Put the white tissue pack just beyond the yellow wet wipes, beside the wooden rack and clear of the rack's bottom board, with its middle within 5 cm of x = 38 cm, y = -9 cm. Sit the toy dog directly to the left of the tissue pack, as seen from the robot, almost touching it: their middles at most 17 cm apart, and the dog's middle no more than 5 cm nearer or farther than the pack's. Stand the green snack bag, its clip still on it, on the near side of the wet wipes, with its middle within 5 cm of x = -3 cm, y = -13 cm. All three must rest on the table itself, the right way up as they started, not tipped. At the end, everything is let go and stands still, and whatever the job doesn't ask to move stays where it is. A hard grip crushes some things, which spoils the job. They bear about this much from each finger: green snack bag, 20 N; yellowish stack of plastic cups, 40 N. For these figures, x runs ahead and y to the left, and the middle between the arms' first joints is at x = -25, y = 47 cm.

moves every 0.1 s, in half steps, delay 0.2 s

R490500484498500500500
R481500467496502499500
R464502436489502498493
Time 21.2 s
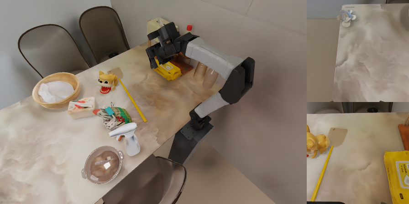C554 R505628407453568556577501564074 L343630273453570554576500565074

R457504413485506497493
R455510391480510494492
R459516382478516490500
R462520379475520487491
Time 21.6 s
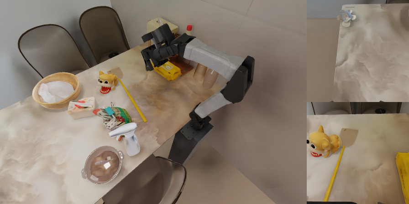C554 R496626398448568553574504567065 L343630273453570554576500565074

R463526383474522485500
R462538387474524481491
R464544387473524479500
R464544389475524477492
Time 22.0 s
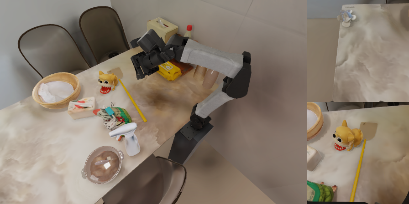C554 R486622379446570547573511567054 L343630273453570554576500565074

R462538389477524478500
R455536393479522480494
R450540396479520480500
R443544406479520480500
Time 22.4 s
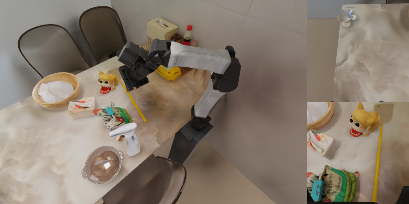C554 R474624357450578538576518562045 L343630273453570554576500565074

R439548413481520477500
R444548426483518479500
R452550437485514479500
R474548454489510478500
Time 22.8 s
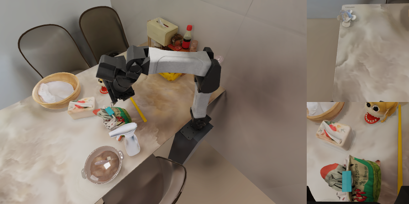C554 R460625341454583532580523555043 L343630273453570554576500565074

R487544466492508479500
R505542476494504479500
R514540481494502481500
R519540484496500480500
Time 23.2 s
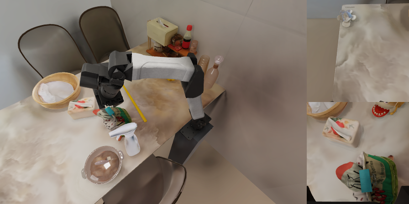C554 R452627335456584530583525550043 L343630273453570554576500565074

R517540484496498480500
R516538487498498482500
R516538487498498482500
R512534487499498484500
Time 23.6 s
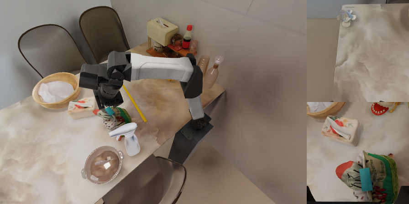C554 R452627334457585530584525549043 L342630273453570554576500565074

R509524492498498488500
R505512497499500494500
hold
R498496502
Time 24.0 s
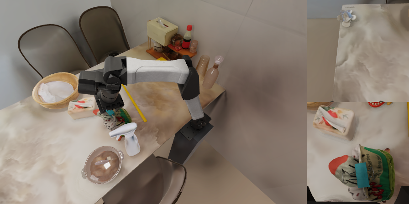C554 R454632333464589529585519550043 L342630273453570554576500565074

R498496502
R498496502
R498496502
R498496500
R498496502
R498496502
R498496500
R498496500
R498496500
R498496500
R498496500
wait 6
R499508506503494495500
R498516509506490491500
R497532517510480481500
R499552523512472471500
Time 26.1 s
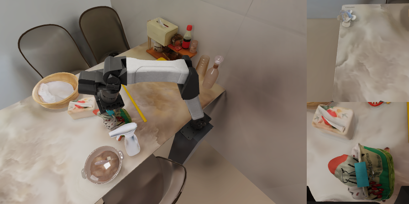C554 R454631332464589528585519550043 L342630273453570554576500565074

R503572526513474467500
R509580523511476467500
R511576522509484474500
R511576522506488480500
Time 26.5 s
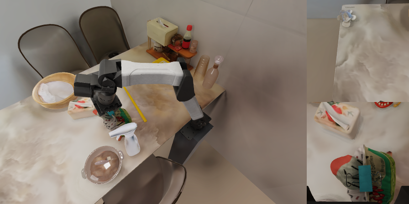C554 R452635333466590529580511559043 L342630273453570554576500565074

R506574519503494485500
R499564516502496491500
R493538514502498498495
R493524514500498500495
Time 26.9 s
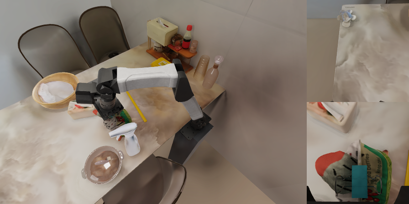C554 R454644334473592530577502563043 L342630273453570554576500565074

R495518513
R499518515
R503518514
R505518515
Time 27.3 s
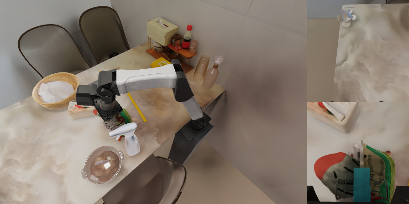C554 R453645334472591530577503564038 L342630273453570554576500565074

R505514513
R501506506500498498495
R500500500500498500495
R499500496498498500490
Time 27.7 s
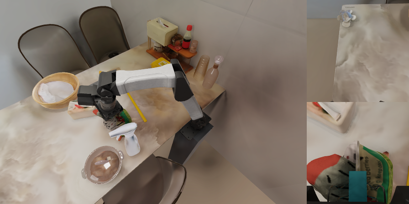C554 R453648336474592530577501564037 L342630273453570554576500565074

R500500498498500500494
R502500498500500500495
R502500498500500500492
R502500498500500500495
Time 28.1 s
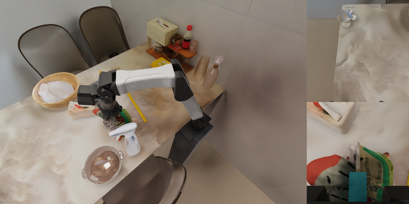C554 R453648336473591530577501564024 L342630273453570554576500565074

R502502498500500500490
R502502498500500500490
R500502498500500500495
R502492498500500498490
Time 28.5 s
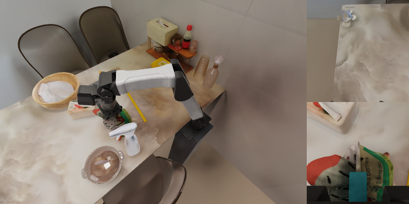C554 R453648336473591530577501564023 L342630273453570554576500565074

R502482500500500498495
R507466503500500500495
R509448506500500500495
R513446512500500500505
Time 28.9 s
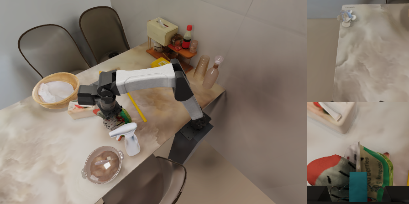C554 R453648336473591530577501564022 L342630273453570554576500565074

R517450515
R517468515
R517474513
R510472508
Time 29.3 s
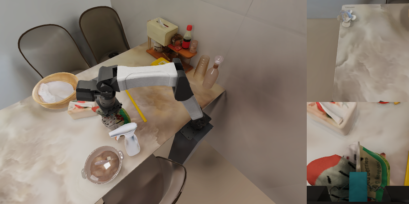C554 R454643337473592529577502564022 L342630273453570554576500565074

R508472507
R506472507
R503474505
R501480506
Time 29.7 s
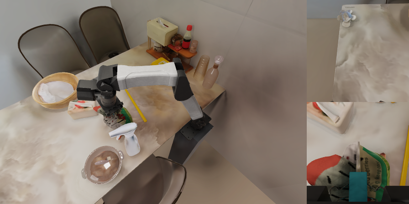C554 R455643337475592529577501564022 L342630273453570554576500565074

R503486504
R502492502
R502494502
hold
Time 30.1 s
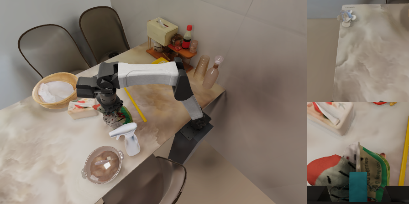C554 R455640338474592530577501564022 L342630273453570554576500565074

hold
hold
hold
hold
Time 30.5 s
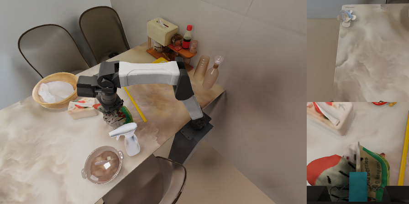C554 R456640338473592529577502564022 L342630273453570554576500565074

R513500512
R527500523500504500500
R556498541
R569498555500506500500
R586498570500508502500
R596498576499508504500
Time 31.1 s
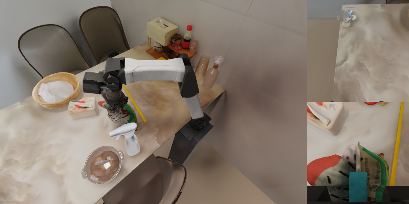C554 R462638342475592531578500563022 L342630273453570554576500565074

R605504580499508504500
R608506577499506504500
R608510575498506502500
R609514571498506502500
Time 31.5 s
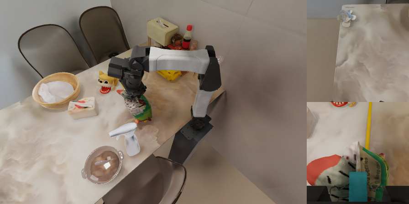C554 R482636356477592533583500556022 L342630273453570554576500565074

R612518568498506500500
R616520566500506498500
R616522564500504498500
R617524563498504498500
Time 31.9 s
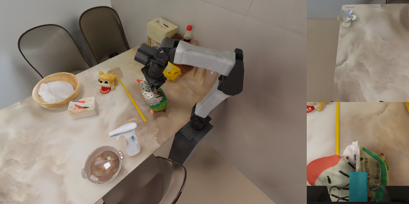C554 R501635368479591535587502549022 L342630273453570554576500565074

R618526565497502496500
R616524568497500496500
R604526568497496496500
R595528572498494498500
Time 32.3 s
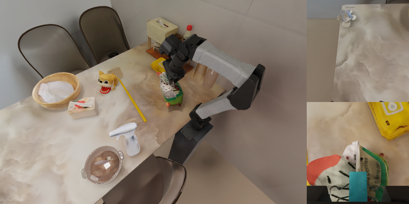C554 R528635380484591539593501536022 L342630273453570554576500565074

R582532577498490500500
R575532582498488500500
R561538585496486501500
R553542585496486501500
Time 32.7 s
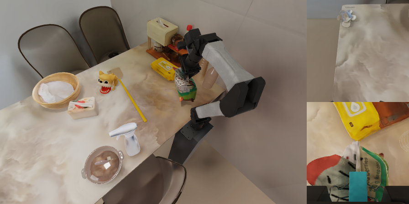C554 R548636390490591541596499527022 L342630273453570554576500565074

R534544573499486504500
R519544559503488505500
R501546545503488505500
R494554532499490504500
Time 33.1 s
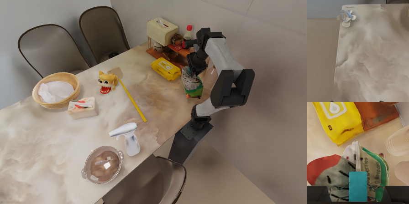C554 R558641399491592538596499527022 L342630273453570554576500565074

R493550524497492505500
R492540522497496505500
R492530520497498505521
R492528518496498503521
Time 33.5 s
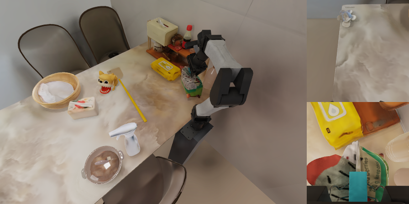C554 R559644401489591540595498530022 L342630273453570554576500565074

R493528516495498503514
R492530512493498504500
R493528506491498504500
R494522501492498502500
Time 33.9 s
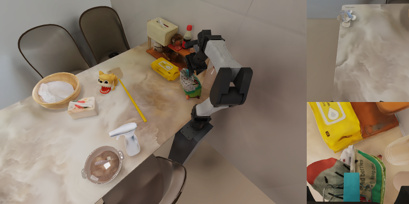C554 R559644403488590542595498530043 L342630273453570554576500565074

R496510499
hold
hold
hold
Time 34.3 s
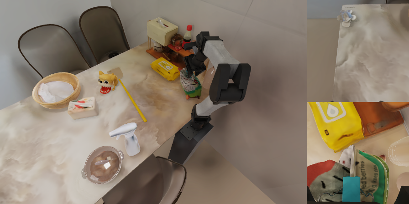C554 R558647404487591539595500531043 L342630273453570554576500565074

hold
R501482494 L509502512
R504462489 L517504523500502500500
R503432483 L527508541502504500500
R499406478 L536514556502504500500
R459410468501488504500 L542520575502504502500
R421430455496480509500 L547528588502504500500
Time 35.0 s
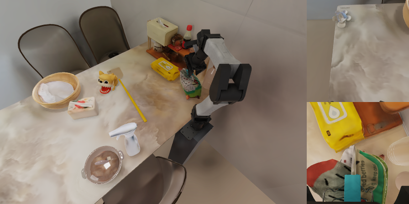C554 R558643404487591539595500531043 L346630277455569556578500562074

R373460441493468514500 L552534600502504500500
R348470436493464518500 L552532603502502500500
R340480438496466519500 L551524608505500503500
R341486443500468520500 L552516612509500502500
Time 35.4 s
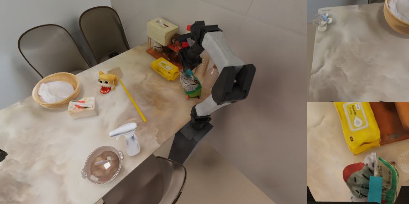C554 R549634402481590538591502542043 L355633288460569560583499556074

R349502452503472522490 L552516612509500504500
R349520462503472524490 L552518612509500502500
R350538466501472522492 L554522613507502503500
R346548469501470522500 L556524613507502503500
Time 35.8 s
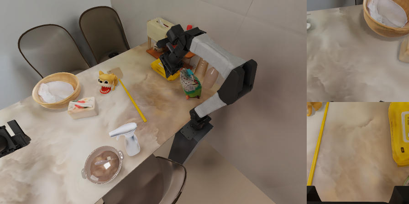C554 R522634392465589529576509564036 L367637304464569563586499550074

R343546472503470524490 L558526612507502503495
R339542473505468525500 L560526612507502503495
R335538473506468527490 L562528612507504503500
R333538472504466530500 L562530610505504503500
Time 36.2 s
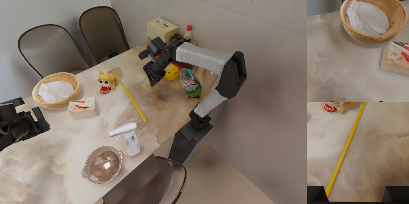C554 R497645384453586517559516579022 L379640323467566567589499545069

R334540469504464530490 L563532607504504501500
R336540467504464528500 L563534607502504502500
R336534467504462528493 L559536596502504502500
R334520467507462531500 L555540585500504502500
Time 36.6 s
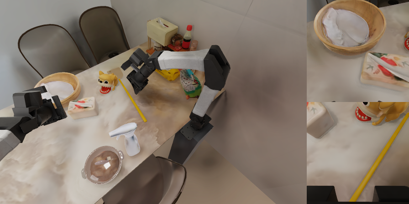C554 R474656378443582506540521589010 L390642340471563572592498539068

R344500478507464533500 L542544563496502503500
R361490480509468533500 L535544552495502503500
R391482486508476527496 L523546534490500502500
R418482489506482521500 L516548519488500502500
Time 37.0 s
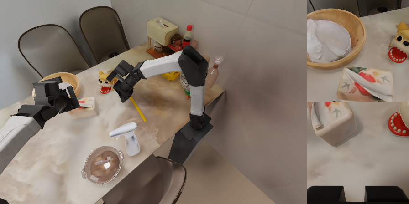C554 R454666372437578494522525594003 L399642355474559577594496535068

R445480493505488515500 L509550502486498503500
R463478498504492511500 L505552493484498503500
R473478499504494509500 L502552491484498503500
R475478499504496507500 L502552491484498503500
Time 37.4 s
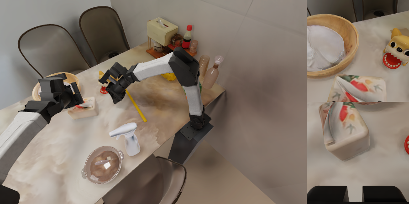C554 R444667371433573490513524596000 L401642360475557578594495533068

R477480499504496507500 L502550491484496503500
R477480499504498507500 L502550491484496503500
R483484497503498505500 L502546491486498503500
R489490496 L502534491490498502500
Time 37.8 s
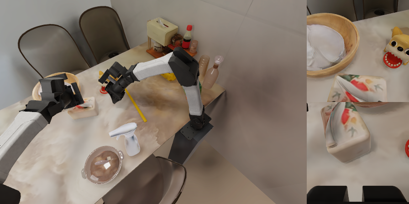C554 R443666371432572490511524596000 L401643360475558577594496534068

R496498499 L499512494
hold
R502504502
hold
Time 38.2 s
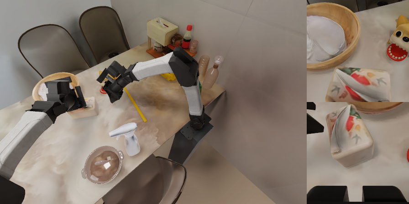C554 R441664371430571490509523597000 L402648359474562574594499535068

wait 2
L497510513
L496522527
L493536542500500498500
L489546553
L490546541
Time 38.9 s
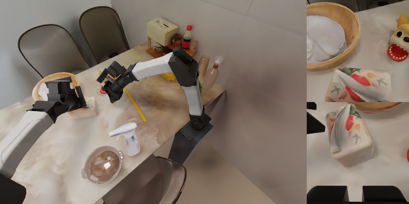C554 R441664371430571490510523597000 L402650360473562574594499535068

L491540526
L491530516
L491524516
L491524516
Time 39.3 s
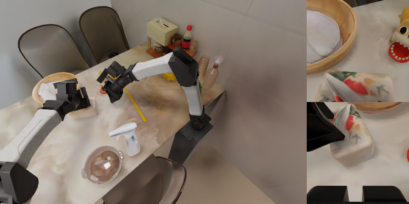C554 R441664371430571490510523597000 L402658365473564572594500535068

L491536516
L491544514
L490550510
L489546506
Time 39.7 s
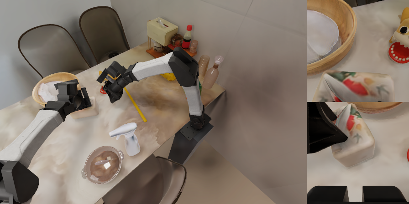C554 R441664371430571490510523597000 L403659366473562574594499535068

L490546500494502499500
L492546489489508498500
L495546485487512499500
L503544475485524499500
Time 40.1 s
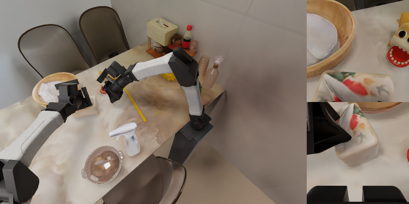C554 R441664371430571490510523597000 L403659368473560576594498535068

L508540461481532498500
L520540447475546499500
L527540435469556500500
L535540425467564501500
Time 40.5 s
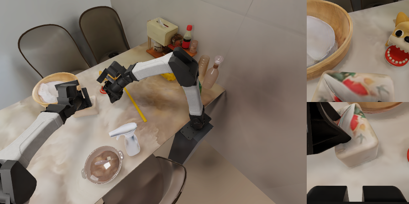C554 R441664371430571490510523597000 L403660368476558578595497531068

L540540418466568503500
L543540413464572503500
L543540411464572505500
L540542408464570505500
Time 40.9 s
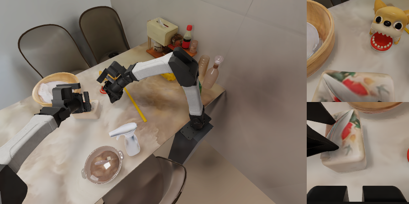C554 R441664371430571490510523597000 L407659362495563578600500506068

L537542404464566505500
L530542410464556505500
L523542413466550503500
L514542421468538503500
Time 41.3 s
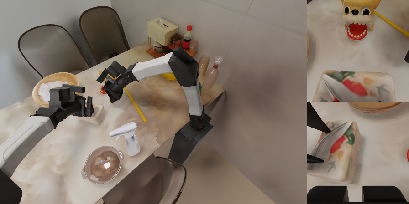C554 R441664371430571490510523597000 L413659356515567573598502478068

L509542427470532502500
L503542434472522502500
L499540439472516502500
L496520442478512503500
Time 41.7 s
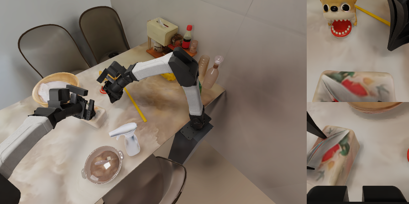C554 R441664371430571490510523597000 L416659353524569568593502464068

L496500442482510502500
L494472444488510501500
L494444450496510501500
L490422453508508498500
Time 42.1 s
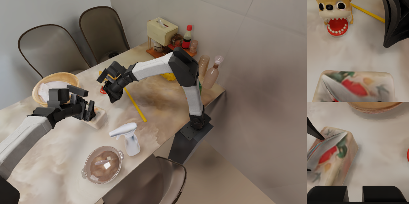C554 R441664371430571490510523597000 L417659351526571566592502462068

L487400456519506494500
L469410429534504487500
L449422415547500480500
R482504500 L436448411556496476500
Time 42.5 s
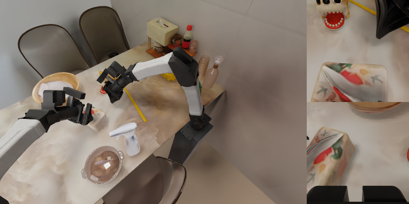C554 R441665371430571490510523597000 L416655342527572564592501461068

R463508500 L437454435568494473500
R434514499 L465476487570498475500
R410518500 L488494523569502479500
R403516504 L507506554566504484500
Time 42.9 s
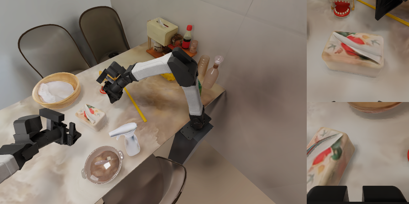C554 R439665371430571490509523597000 L406658321529562573594496466068

R406516508 L511520561561502487500
R415516514 L510524565549502490500
R422518516 L512516567541502491500
R443520512497502495500 L514484569536504495500
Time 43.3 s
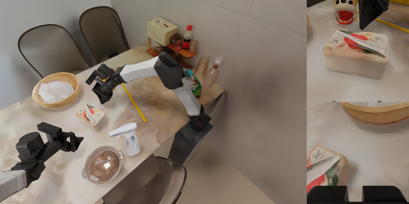C554 R426668372429570490508523597000 L406667323531545584594496467068

R458520507496500493500 L514464565532504495500
R483518497494500493500 L511452553528504498500
R493512495496500493500 L511448543524504499500
R501510494497500495500 L508458529520504500500
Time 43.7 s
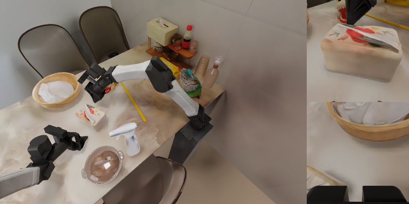C554 R414670375428569490508522597000 L406676329531537588595495468068

R499508494 L507468523514504499500
R497508495 L505470522514504499500
R497506495 L506472519512502499500
R495506495 L505476515512502499500
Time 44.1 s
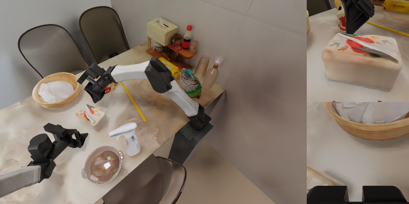C554 R414670375429570490509523597000 L406673331532533589595497468068

R497506495 L506484509508502500500
R499504496 L503492505
hold
hold
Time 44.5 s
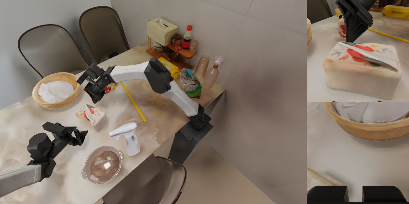C554 R413671375430570490509523597000 L407670333532528590594498467068

hold
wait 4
R499498488500504500500 L506502509498506500500
R499498474500510500500 L510500520498510500500
R497498458498514500500 L514500530498514500500
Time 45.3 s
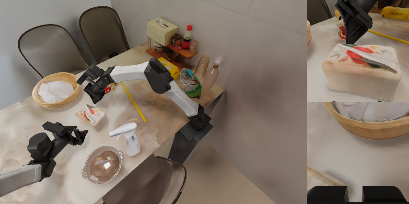C554 R413671374430571489509523597000 L407670334532527591594499467068

R499496447498514500500 L516504529496514501500
R499486447501516504500 L519514525492516502500
R496468454502518508500 L519520523488516502500
R493452465503520514500 L520522518488516502500
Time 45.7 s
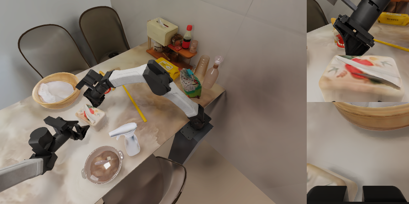C554 R414676367434574491515525596000 L409666340538523590592499461068

R491442459501518514500 L517520521491514504500
R488442453499508516500 L511520512491510506500
R483442448497500517500 L507520503493506506500
R480442443494494520500 L505520497493504504500
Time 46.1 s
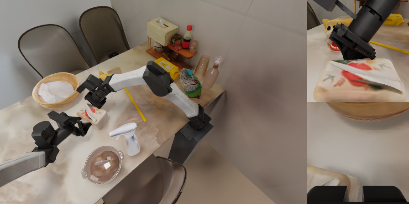C554 R416678367436576503528520594000 L412667345545524586589498454068

R477442439494490520500 L503520495493504504500
R477442439494490520500 L503520495493504504500
R477442439493488518500 L503520495493504504500
R477442439492488518500 L503520495493504504500
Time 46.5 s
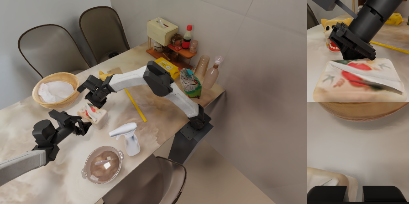C554 R416678368436577507531518593000 L412667345545525586589498454068

R477442439492488520500 L503520495495504503500
R481426439492488518500 L507486496498502502500
R483410440492488518500 L510452498503502504500
R494390442492488518500 L518420500505504503500
R502372442492490518500 L529388500509506502500
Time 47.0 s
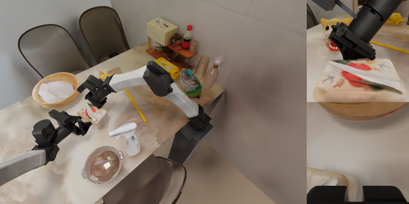C554 R417678368436577507532518593000 L412667345546525585588498453068

R527368452492496520500 L551382508513510501500
R547374462492500520500 L571378516518514500500
R575398468492506520500 L595398523520520500500
R586422472490510519500 L605420525518524498500
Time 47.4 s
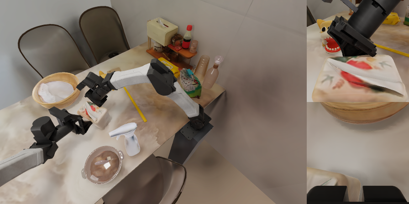C554 R421671367437577509533517593000 L416662345548528583587496451068

R576438472488510521500 L597432525518522498500
R557446478488510523500 L585446527518518496500
R519452475489504525500 L554456525516512499500
R494456471491500524500 L531460520514506499500
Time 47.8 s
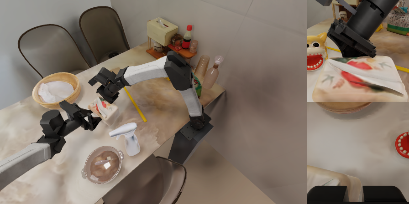C554 R436665368439578514541515590000 L429656346557525578581497442068

R475452468491496524500 L515458515514502499500
R473450467491494524500 L512456516516502499500
R473450467491492524500 L512456516516502499500
R473450469493492524500 L512456516516502499500
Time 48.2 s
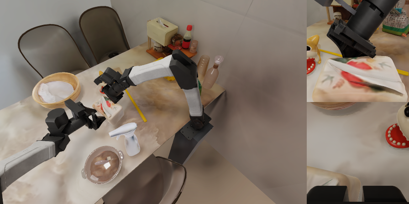C554 R442665369440579517546516588000 L434656348560525576579497438068

R473450467493492524500 L512454516516502499500
R473450467493492524500 L513454516516502499500
R494450473493496524500 L533456520516506499500
R517452476493500524500 L554456523518510496500
R554456483493508524500 L588456531518518496500
R577458488491512524500 L611456534519522494500
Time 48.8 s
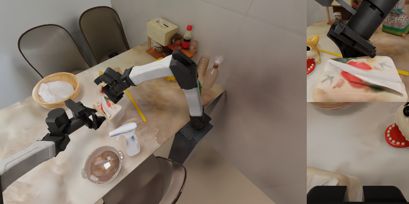C554 R444666369441579518547516587000 L435656348561525575578497438068

R594460492491516524500 L631454538521526492500
R601462495491520526500 L639454538521528492500
R604466497491522526500 L645456537520528490500
R604470499491522526500 L646456535518528490500
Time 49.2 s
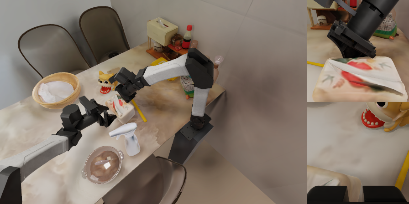C554 R462666372444579525556514581000 L451657352570521568570497429068

R602474499492520528500 L646458533518528488500
R604478497491520526500 L647458530516530487500
R599484494491518524500 L646462525514528487500
R594490490490516522500 L641466517510528488500
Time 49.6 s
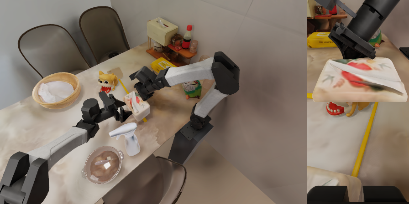C554 R486666376448578535569514571000 L471657358581515557558498418068

R562506485490508522500 L614480507507522492500
R532520477490500520500 L589496498505516495500
R498536472490490519500 L559518490502508498500
R480542472490486520500 L543532491502506498500
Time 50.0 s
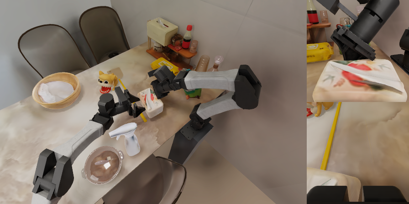C554 R505666379453576544580515559000 L488658363588510546547500412068

R466536476493486524500 L533532493
R459528482494486528500 L528528498505502497500
R454508485496486529500 L522506499507500496500
R450496486496486529500 L522500499507500496500
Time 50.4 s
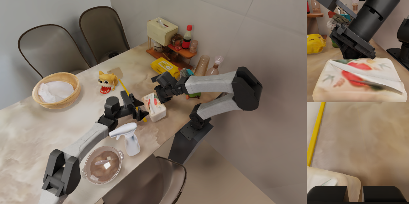C554 R509675377457579543581513557000 L492667362589512543544497410068

R465486491496484529500 L515480495509500496500
R481482498496484527500 L509460492511500494500
R499476504496484527514 L490440480511500496500
R517470511499486523505 L469420470509500496500
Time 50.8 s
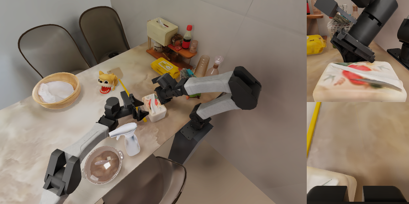C554 R510678378456579542581515557000 L492667363590511543544497410068

R523446493495490507507 L438400458502494502500
R530432467488492490500 L412370461507488503500
R530414447479494476511 L383364467506470509500
R532402440475498470505 L355376479503454516500
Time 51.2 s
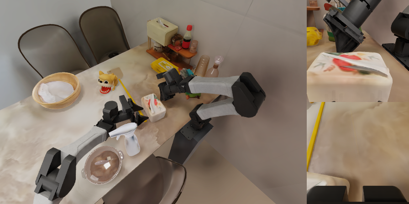C554 R512674381450576542580522556000 L490670356590515542543493410068

R528420429472504465515 L333406484498438521500
R527444423468510456511 L326436479489432527500
R512474422467514452519 L316464459479428529500
R501482428470516453511 L308478440473428528500
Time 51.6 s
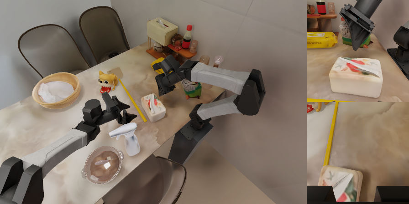C554 R510655375457584532580519558020 L472652349580520556558495419068

R491482439475518458519 L300484421471432527500
R484478444480520463509 L297482410472434522500
R487478458486518472511 L299480401473438518500
R495482466490516480500 L304484392473440516500
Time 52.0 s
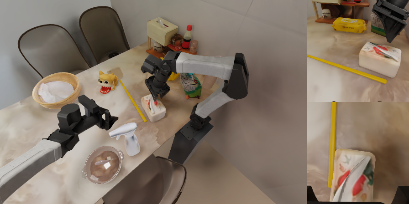C554 R506651365476595520583510554040 L451647342561532573578495437068

R510488480493512487500 L317490389472444514500
R514492489496508493500 L329496389470448512500
R513494495499506496500 L355506395471454510500
R509494496 L376512404471460508500
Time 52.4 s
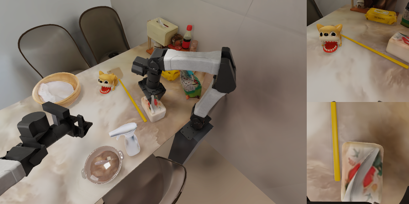C554 R502648359489598514588503548050 L421640328534543584593497464068

R506494499 L407520417475470507500
R504494499 L430524429477476505500
R502494500 L453524442480482504500
R500494500 L468522454484488503500
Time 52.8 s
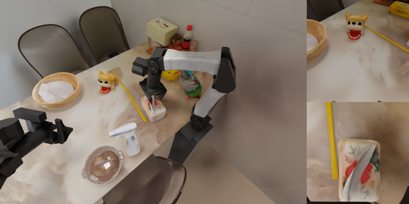C554 R504648359492599514589501546050 L405638320519549585598498479068

R500494500 L475518460489490504500
R500494500 L476514464491490504500
R500494500 L477512466491490504500
R500496500 L477510466493490504500
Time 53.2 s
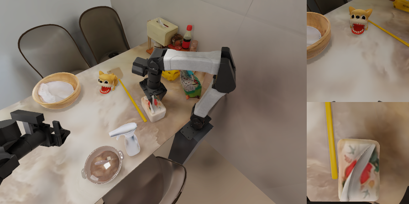C554 R504648359492599514589501546050 L403639317517553583598497481068

R500496500 L480506472495492503500
L484504483496494503500
L492504493
L498504498
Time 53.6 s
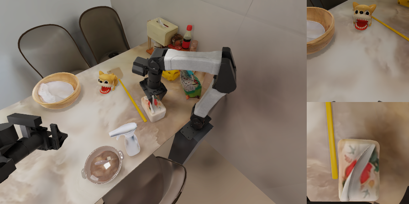C554 R504648359491599514589501546050 L401640314514555582599498485068

hold
hold
hold
hold
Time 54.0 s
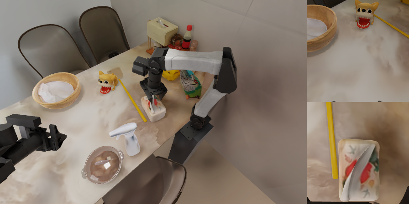C554 R504647359491599514589501546050 L400640313512556582599498486068

R494516509
R490530520
R484550532
R480568539
R483576538
R484572530
R488564521
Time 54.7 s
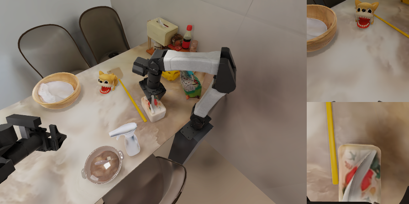C554 R502651362490598515589502546050 L400640313512556582599498486068

R491560514
R494558511
R496558511
R498548509
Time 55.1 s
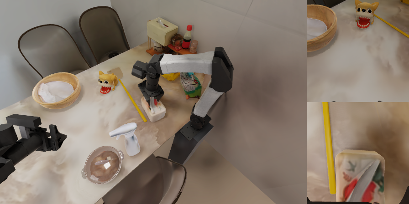C554 R501658364489598516589502546050 L400640313512556582599498486068

R500538508
R498530521497498496500
R495528536500498498500
R490530561502498500500
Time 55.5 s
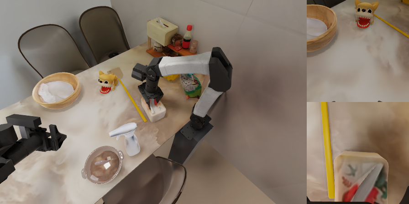C554 R500661364489598516588502547050 L400640313512556582599498486068

R484528581504496501500
R476526609509496502500
R468526629511494504500
R464526642514492507500
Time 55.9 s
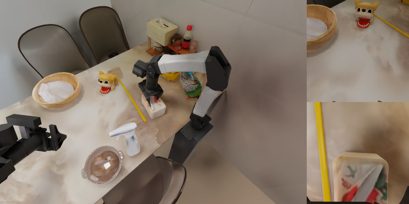C554 R500661371489598517589502546050 L400640313512556582599498486068

R464526649516490507500
R464528651516488507500
R464530649516488507500
R462530649518488508500
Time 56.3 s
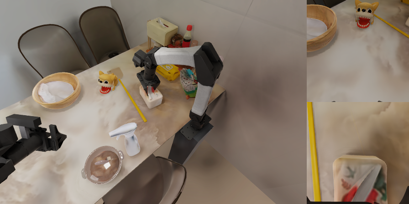C554 R496661391486596523589502546050 L400640313512556582599498486068

R461532645518488508500
R456532642519488510500
R452534641519490510500
R449536635521490512500
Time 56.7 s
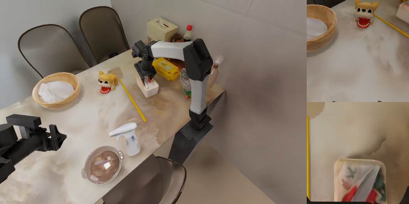C554 R490661412481592533588501548050 L400640313512556582599498486068

R446536630521490512500
R442536624521492514500
R440538625524492515500
R438538623526492517500
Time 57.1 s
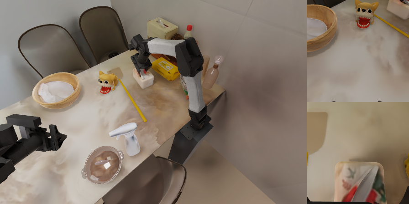C554 R482661432474586544586501551050 L400640313512556582599498486068

R436538622526492517500
R436540622528494517500
R436542624528494517500
R458544621526494515500
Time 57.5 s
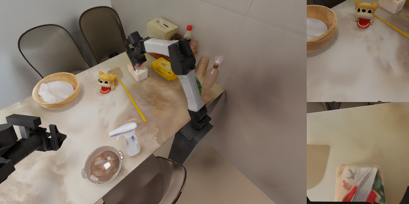C554 R471661449465576555585501553050 L400640313512556582599499486068

R476544621523494514500
R511546612519494510500
R532546604514494507500
R553548589507494503500
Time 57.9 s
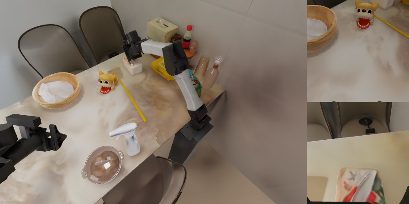C554 R463661463458564564584501554050 L400640313512556582599499486068

R564550579504494501500
R568550570502492500500
R569550565500492500500
R561552559500490500500
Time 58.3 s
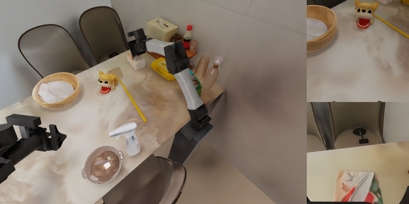C554 R470660478456557570585500553050 L400640313512556582599499486068

R554550554500490500500
R542550542498490498500
R534550534498490498500
R521552522495490497500
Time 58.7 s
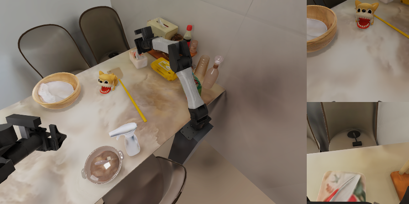C554 R480660486455555571585500553050 L400640313512556582599499486068

R511552512495490497500
R506534509498492498500
R505516505500494500500
R506492507503494504500
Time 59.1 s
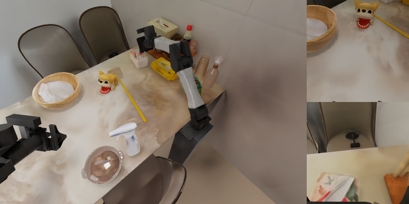C554 R483660489455554571584500554050 L400640313512556582599499486068

R506466507507494505500
R508442500507494505500
R511420494507494505500
R525412462495494497500
R537414435481494488500
R543430422472494483500
R546450419467494480500
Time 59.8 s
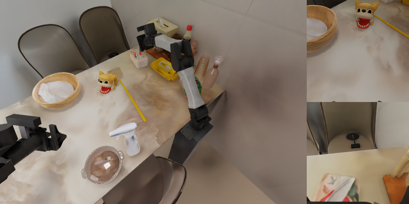C554 R483656488454554571584500554050 L400640313512556582599499486068

R544482427467496480500
R540506436470496482500
R533516452477496486500
R524514468483496489500
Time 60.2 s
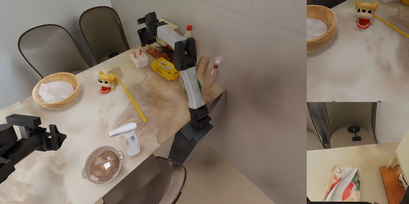C554 R488643478458564564584500555050 L400640313512556582599499486068

R517502482491498494500
R512494491
R509496496
R509500496
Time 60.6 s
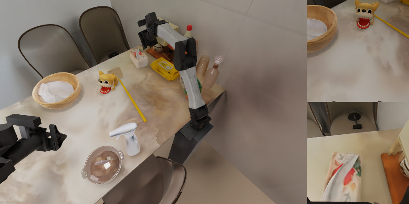C554 R491646474461571559584501555050 L400640313512556582599499486068

R508500498
R506498499
R502496500
R500494500
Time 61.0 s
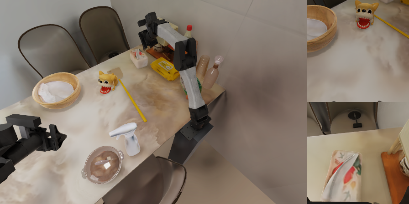C554 R491646473461572558583500555050 L400640313512556582599499486068

R498494502
R498494502
R498494502
hold
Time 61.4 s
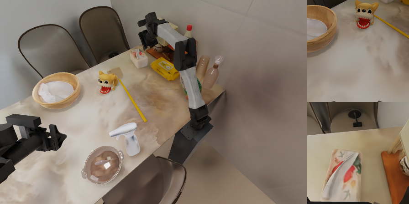C554 R491646473461572557583500556050 L400640313512556582599499486068

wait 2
R483508508505500503500
R466514515508502507500
R439528529514506509500
R417544544519510512500
R409566542517512513500
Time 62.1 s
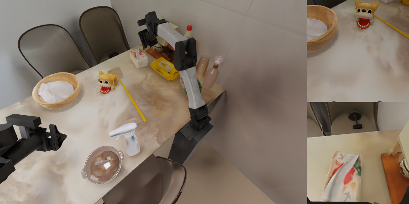C554 R490644474460570559583500556050 L400640313512556582599499486068

R413594541512512510500
R442612535505512505500
R468620531500514500500
R487620525498514498500
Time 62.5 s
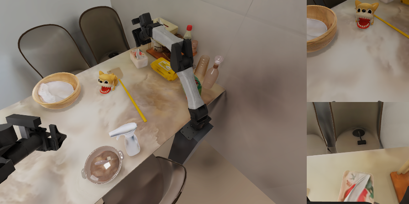C554 R477643478454559566583501556050 L400640313512556582599499486068

R492614520498512498500
R493616514497510496500
R494616511497510496500
R494612509497508496500
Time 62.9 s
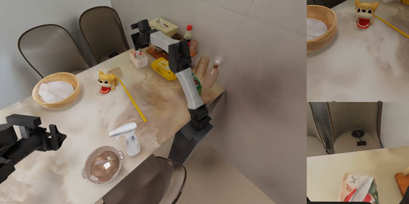C554 R475651480455558568584501554050 L400640313512556582599499486068

R495612507495508497500
R495600505495508495500
R496588503495508495500
R496580501493508495500
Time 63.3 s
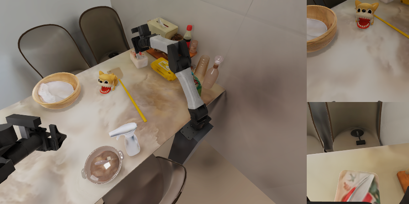C554 R475657481455557569584501554050 L400640313512556582599499486068

R498578498493508495500
R498580498492508493500
R498580498492508493500
R499576494491506494500
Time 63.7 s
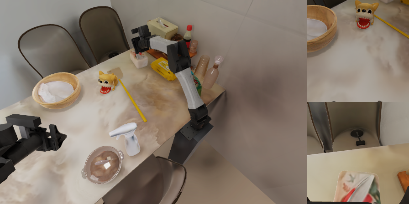C554 R475658482455556570585501553050 L400640313512556582599499486068

R500556492491504496500
R503550487491502494500
R507548484489500494500
R507546484488498492500
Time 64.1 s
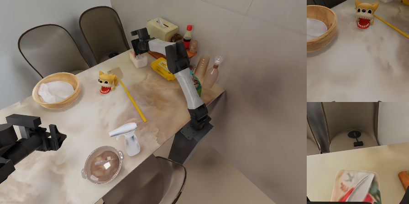C554 R474661483457555572586500551050 L400640313512556582599499486068

R508544482486498493500
R508544482486498493500
R508546482486498493500
R522544489486496493500
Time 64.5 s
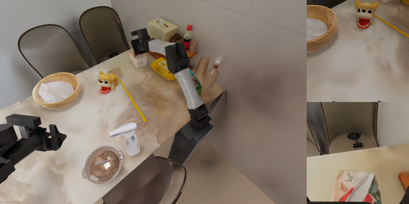C554 R473662484457553573587500550050 L400640313512556582599499486068

R536546498486492493500
R551546510486488493500
R561544516488486492500
R567544519488486490500
R571546518488488490500
R561546510487492488500
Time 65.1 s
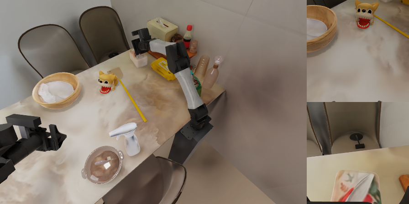C554 R474662486454552572584501554050 L400640313512556582599499486068

R551546501485494489500
R542546495485496487500
R540546494485498487500
R542544495485498487500
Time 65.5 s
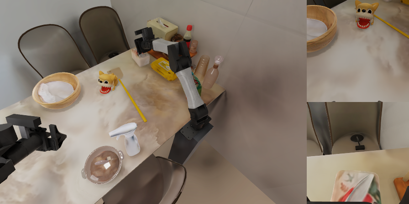C554 R478662488451551571582501557050 L400640313512556582599499486068

R542546495485498487500
R542544493485498489500
R542544495485500489500
R551546500483500489500
R560546504485500489500
R566544504485500489500
R569546506485500487500
R564546505485500487500
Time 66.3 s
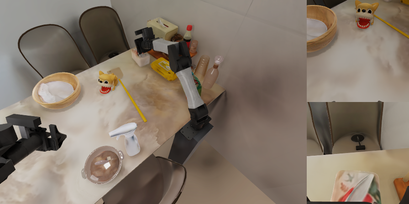C554 R478662488450551570582501558050 L400640313512556582599499486068

R557546500485500487500
R550546496483500487500
R548546496483502487500
R548546494483502487500
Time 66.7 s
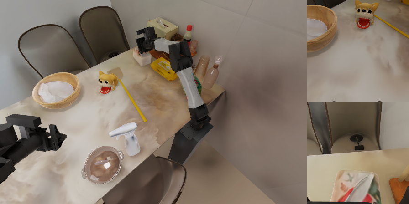C554 R480662490450551570582501558050 L400640313512556582599499486068

R548546496483502487500
R548546496483502487500
R548546496483502487500
R544528495485502489500
R538512496490502490500
R532488497492502493500
R524464499497502495500
R518442500499502496500
R513422501504502497500
R509416504506502501500
R508410511511502504500
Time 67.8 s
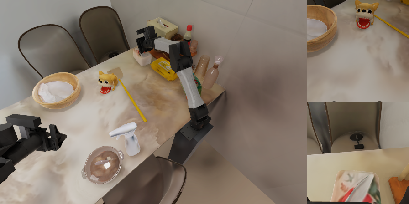C554 R481661489450552569582501558050 L400640313512556582599499486068

R507414513513500503500
R507414515515500505500
R505414515515500505500
R506416517515500505500
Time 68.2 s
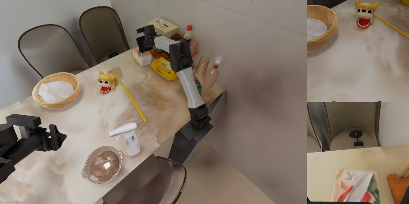C554 R482660488452555568582501557050 L400640313512556582599499486068

R505416515515500505500
R506414517515500505500
R505422515515500505500
R506438511513500503500
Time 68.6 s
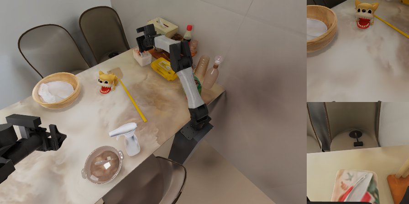C554 R482659488452555568582501557050 L400640313512556582599499486068

R505456503509500502500
R502460502507500503500
R502462502507500503500
R502466502507500503500
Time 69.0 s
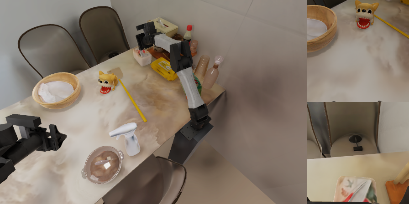C554 R481655490451552570582500557050 L400640313512556582599499486068

R502474502
R502490502
R502506502
R500516502
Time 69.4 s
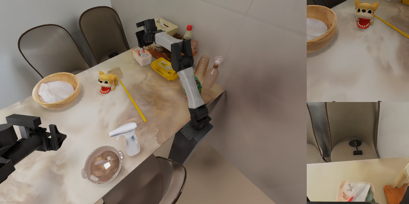C554 R481649490450549572582499557050 L400640313512556582599499486068

R500516502
R500516502
R500516502
R500516502
R500514502
R500516502
R502516500
R502516500
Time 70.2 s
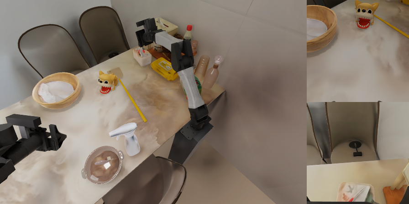C554 R481648490450548572582499557050 L400640313512556582599499486068

R502512500
R500506502
R505504487493500495500
R510502471488500492500
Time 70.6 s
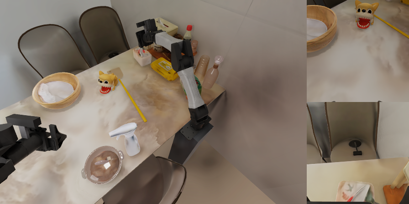C554 R481649490450549572582499557050 L400640313512556582599499486068

R521498444477500486500
R530494420470500482500
R534482407467500478500
R533464405469500480500
R528458420476498485500
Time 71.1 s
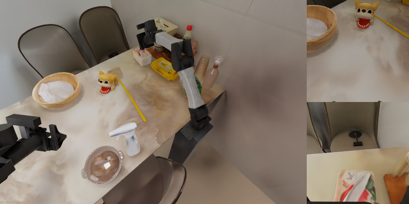C554 R484653486453557568582500557050 L400640313512556582599499486068

R521462434481498488500
R511462453488498492500
R503460467495498495500
R497454476
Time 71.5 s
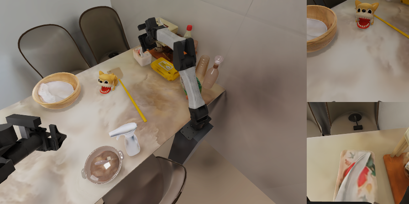C554 R489653476459570559583502556050 L400640313512556582599499486068

R494450483
R493448485504498501500
R491446488506498501500
R492452489507498503500
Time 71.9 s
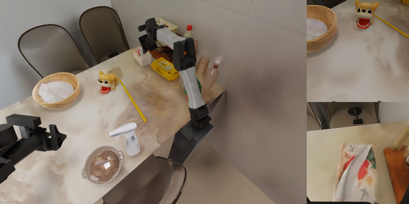C554 R491654474461573556583502555050 L400640313512556582599499486068

R490462490504496501500
R492482493
R497502496
R501520496
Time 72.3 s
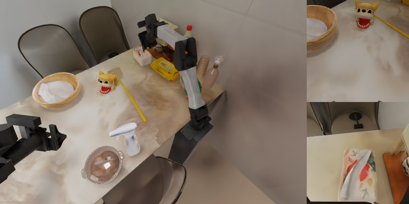C554 R490646473460570559583501556050 L400640313512556582599499486068

R503522495
R502520498
R502518500
R500518500
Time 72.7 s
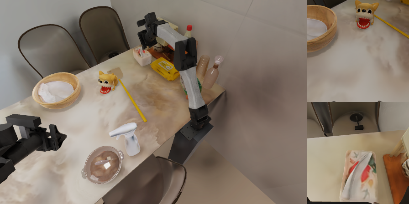C554 R489645473459570558582500557050 L400640313512556582599499486068

R500518500
R502518500
R500518500
R502516500
R500514500
R500512502
R500510502
R500508502
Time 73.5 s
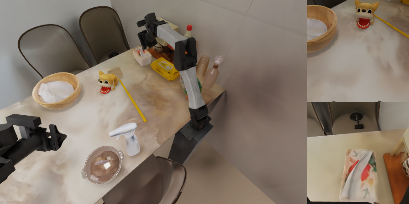C554 R490646473460571558582500557050 L400640313512556582599499486068

R500508502
R500508502
R489508488498494502500
R478508472497488505500
R458504445496476509506
R434478428499464516506
R405444406503450526508
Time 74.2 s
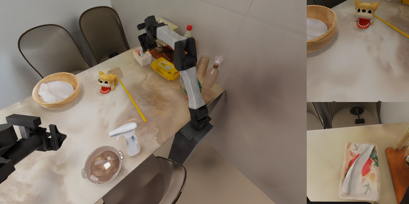C554 R490652470461575553582502558052 L400640313512556582599499486068

R388410393509440535500
R378396387511436541508
R377400383509434543505
R381416380507434542508
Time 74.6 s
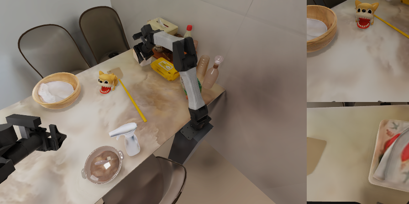C554 R481659454449578536568511572061 L400640313512556582599499486068

R384432377502434540500
R390446384502436536505
R395448397502440536500
R405454418503448534500
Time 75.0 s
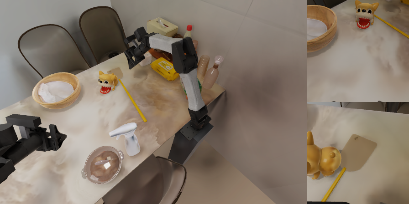C554 R467656438433572517545521587070 L400640313512556582599499486068

R415470434502456530500
R431480455501466526500
R443490471502474520500
R459486488504482518500
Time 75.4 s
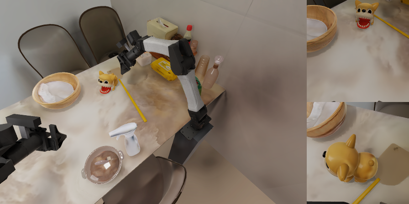C554 R454654424423564496519528594070 L400640313512556582599499486068

R469474498505488515500
R472462504508492517500
R473460506509492514500
R475462505509494514500
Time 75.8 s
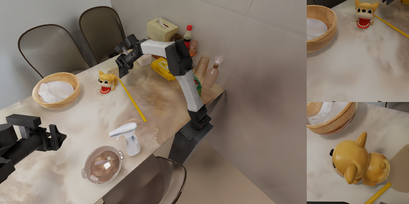C554 R450658419422561488510532594070 L400640313512556582599499486068

R475464505509494512500
R480472502506496511500
R486480501504496507500
R491490498
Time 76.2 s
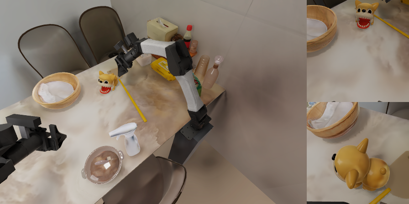C554 R448655420420559488508530595070 L400640313512556582599499486068

R498494498
R500500500
hold
hold
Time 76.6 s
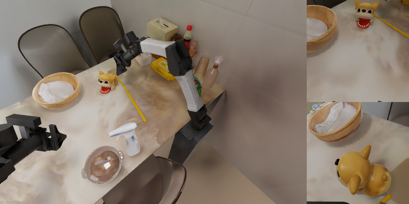C554 R446652420418556487505529596070 L400640313512556582599499486068

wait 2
R491512494
R477522488
R464534485
R458544484
R461546490
R467540499499506496500
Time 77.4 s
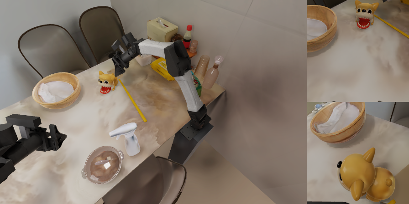C554 R443654418418555485502528596070 L400640313512556582599499486068

R473530510502508498500
R477520515502510498500
R485510517502510498493
R491504516502510498493
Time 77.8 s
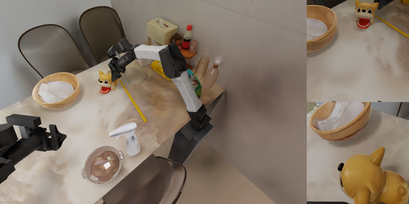C554 R438660415419556482500530595070 L400640313512556582599499486068

R497504515502510498495
R501506514502510498500
R501508512501510496500
R502508512501510496500
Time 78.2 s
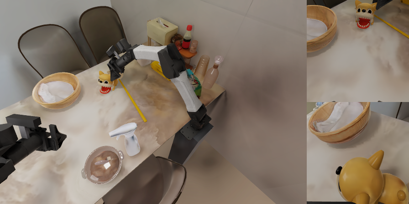C554 R436660415418555483500529596064 L400640313512556582599499486068

R504510509501508496500
R503508505499504496489
R502508502500502498489
R502508500500500498487
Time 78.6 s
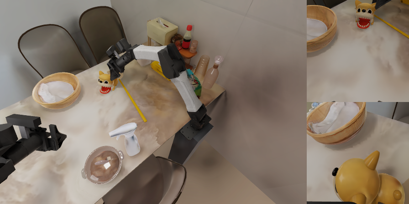C554 R435660417418556486503528596059 L400640313512556582599499486068

R502506498500500498493
R502506498498500498488
R502506498
R499506496498500498489
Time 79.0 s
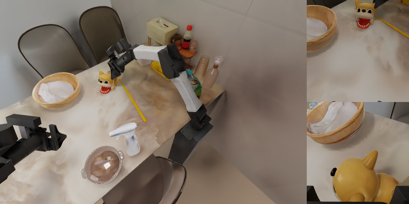C554 R435660417418556487504528596039 L400640313512556582599499486068

R502508500
R500506498500500500466
R500506500500500500472
R500506500500500500474
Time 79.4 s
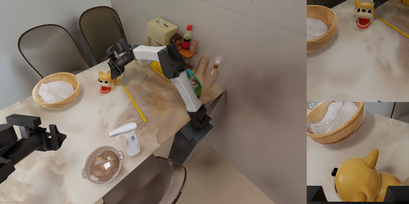C554 R435661417418556487505529596027 L400640313512556582599499486068

R500506500500498500475
R500486500500498500475
R502466500
R502454500
R502444498
R500446500
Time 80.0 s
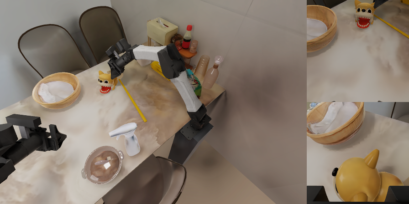C554 R435660417419556487505529595025 L400640313512556582599499486068

R498452500
R496458501505498505490
R496462501505498505490
R496462501505498505490
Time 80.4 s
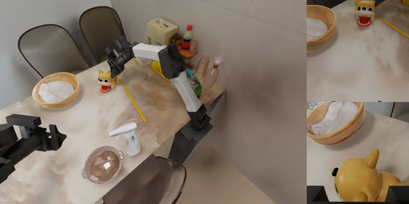C554 R436658417420558486506530595025 L400640313512556582599499486068

R494460501506498507490
R494462501506496507490
R494466501504498507490
R496472499503498505490
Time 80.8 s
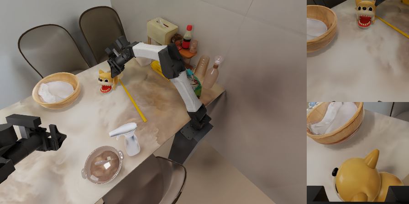C554 R436658417420559487507530595025 L400640313512556582599499486068

R497480496
R499482496
R499482496
R499482496
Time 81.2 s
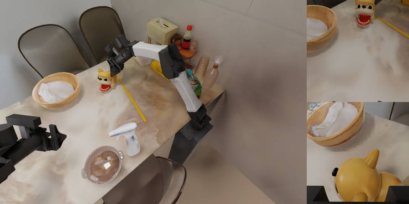C554 R436656417419558487506529595025 L400640313512556582599499486068

R499484496
R499482496
R499484496
R499484496
R499484496
R500488498
R500494498
hold
R500506500
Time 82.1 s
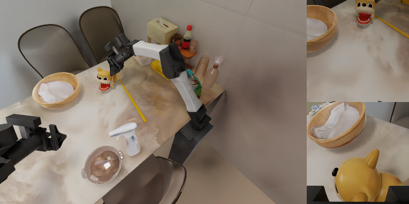C554 R435654417419557487505529596025 L400640313512556582599499486068

R500506500
R500506502
R500506502
R503504505500508500490
R504504511500518500490
R511502522500534500490
R514500536500550500490
R513498550502564502490
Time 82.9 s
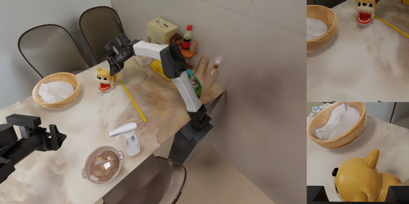C554 R436653416418556488507530595025 L400640313512556582599499486068

R511496561505574503490
R512494567505582503490
R513494571505586503490
R516494574505588503490
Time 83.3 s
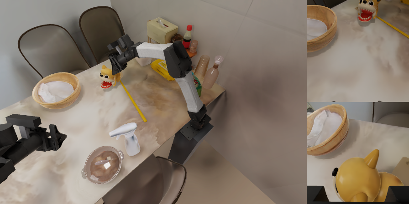C554 R439653419419558507530530590025 L400640313512556582599499486068

R520496576505590505490
R527498578505590503490
R533500581505590503490
R539502588505592503490
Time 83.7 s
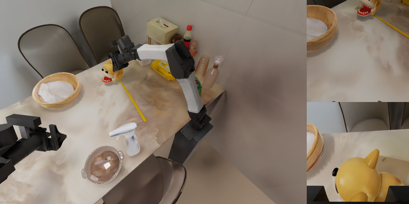C554 R441652424427558535559530575025 L400640313512556582599499486068

R540502594505592503490
R541502600505592503490
R540508604505592503490
R545536605502592498490
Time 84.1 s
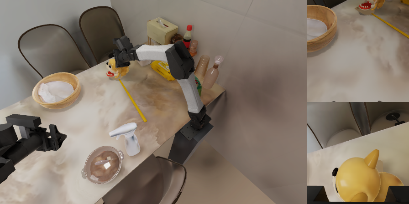C554 R444651431442558556580529552025 L400640313512556582599499486068

R554570603494590491490
R562592591489584486490
R566596582488580484490
R564596562491564486490
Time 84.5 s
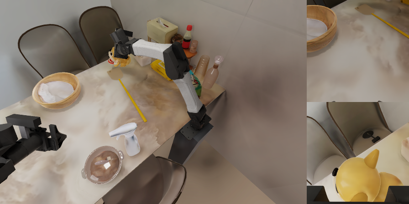C554 R445641445462551577591535522025 L400640313512556582599499486068

R560594551495550485490
R557598539495538485490
R549598539497530486490
R542592536499524488490
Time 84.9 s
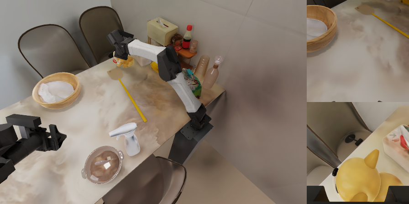C554 R447648451483555581594535496025 L400640313512556582599499486068

R540590533499520488490
R537588531499518488490
R535576531502518489490
R532566534502518491490
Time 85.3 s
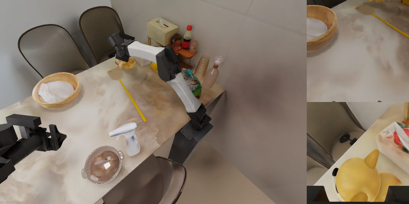C554 R449652452487557581594533493025 L400640313512556582599499486068

R529562533502518491490
R529562533502518491490
R531560532502518491490
R529558529502516491490
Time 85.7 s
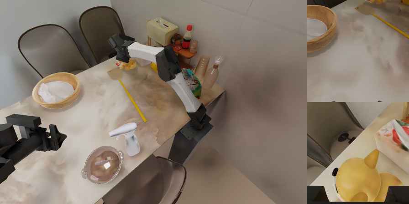C554 R450653451487557581594532492025 L400640313512556582599499486068

R525548519500512492490
R514528507501506494490
R502504500
R499502496
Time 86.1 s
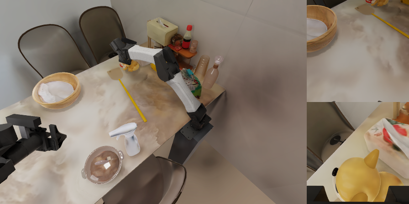C554 R453660456495557582594529486025 L400640313512556582599499486068

R499502494
R498502492
R499502494
R499502494
R499502494
R499502494
R501502496
R502502498
R501502496
R501502496
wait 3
R501502496
R502502498498500498540
R502502498498500498540
R502502498498500498540
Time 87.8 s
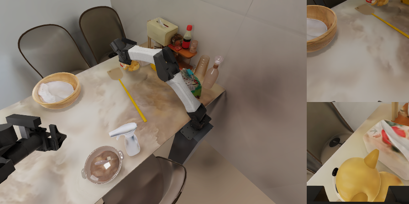C554 R454661456496556583594530485025 L400640313512556582599499486068

R500502498498500500523
R499492486
R498480472
R501464457
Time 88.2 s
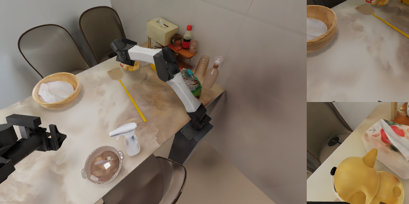C554 R454661456496556583595528485070 L400640313512556582599499486068

R496436444
R491394437506500509500
R488364435511500512500
R494362442513504512500
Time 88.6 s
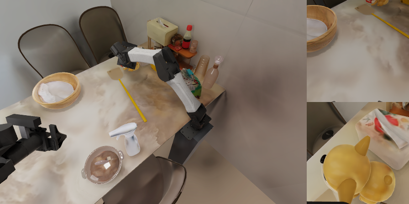C554 R456665450499561579596523484070 L400640313512556582599499486068

R503378448510506508500
R508408461508506507500
R509424474505506505500
R505432487508506507500
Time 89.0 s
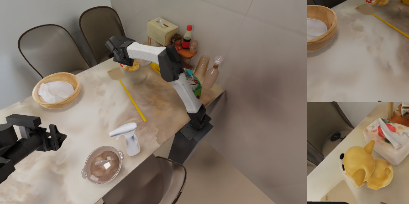C554 R454650441495559581596526486070 L400640313512556582599499486068

R501432496510506508500
R496432499511504512500
R492434500511504512500
R492434500511502512500
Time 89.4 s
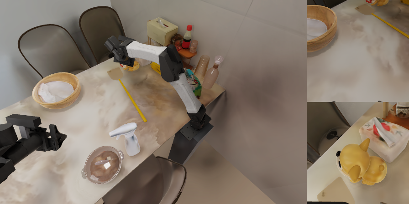C554 R456650439498561579596523485070 L400640313512556582599499486068

R490434500511502514500
R490442500511502512500
R494454501508502511500
R496474503505502505500
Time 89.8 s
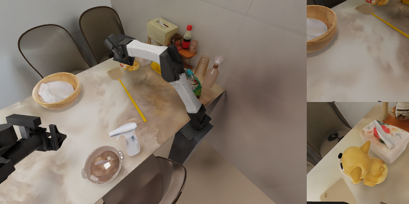C554 R456647439498560580596524484070 L400640313512556582599499486068

R500496502
R500510502
R500514500
R500514500
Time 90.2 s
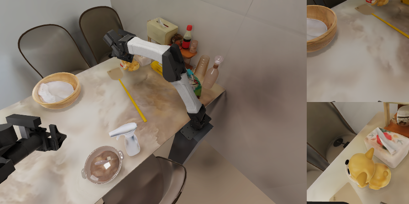C554 R455640439496556583594530485070 L400640313512556582599499486068

R500514500
R500514500
R500514500
R500514500
R500514500
R500514500
R500512500
R500512500
R500512500
R498512500
R498510500
R498512500
R498506500
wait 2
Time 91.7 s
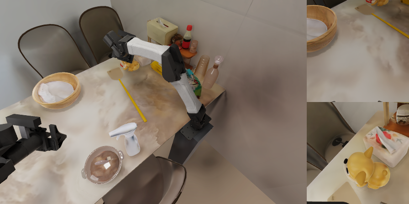C554 R455641439496557582594529484070 L400640313512556582599499486068

R498496500
hold
hold
hold
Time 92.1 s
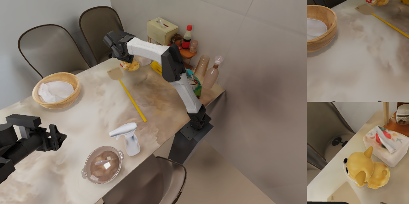C554 R455641439497557582595528484070 L400640313512556582599499486068

hold
hold
hold
hold
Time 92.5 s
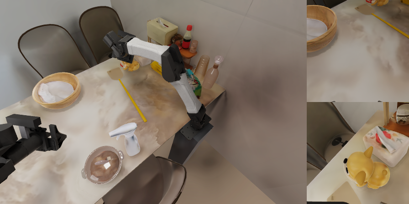C554 R455641439497557582595528484070 L400640313512556582599499486068

hold
hold
hold
hold
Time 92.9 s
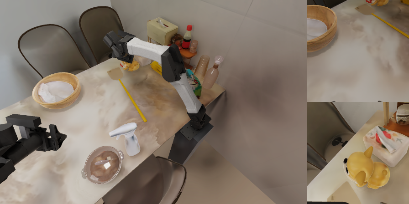C554 R455641439497557582595528484070 L400640313512556582599499486068

hold
hold
hold
hold
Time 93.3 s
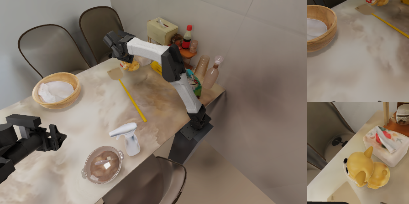C554 R455641439497557582595528484070 L400640313512556582599499486068

done
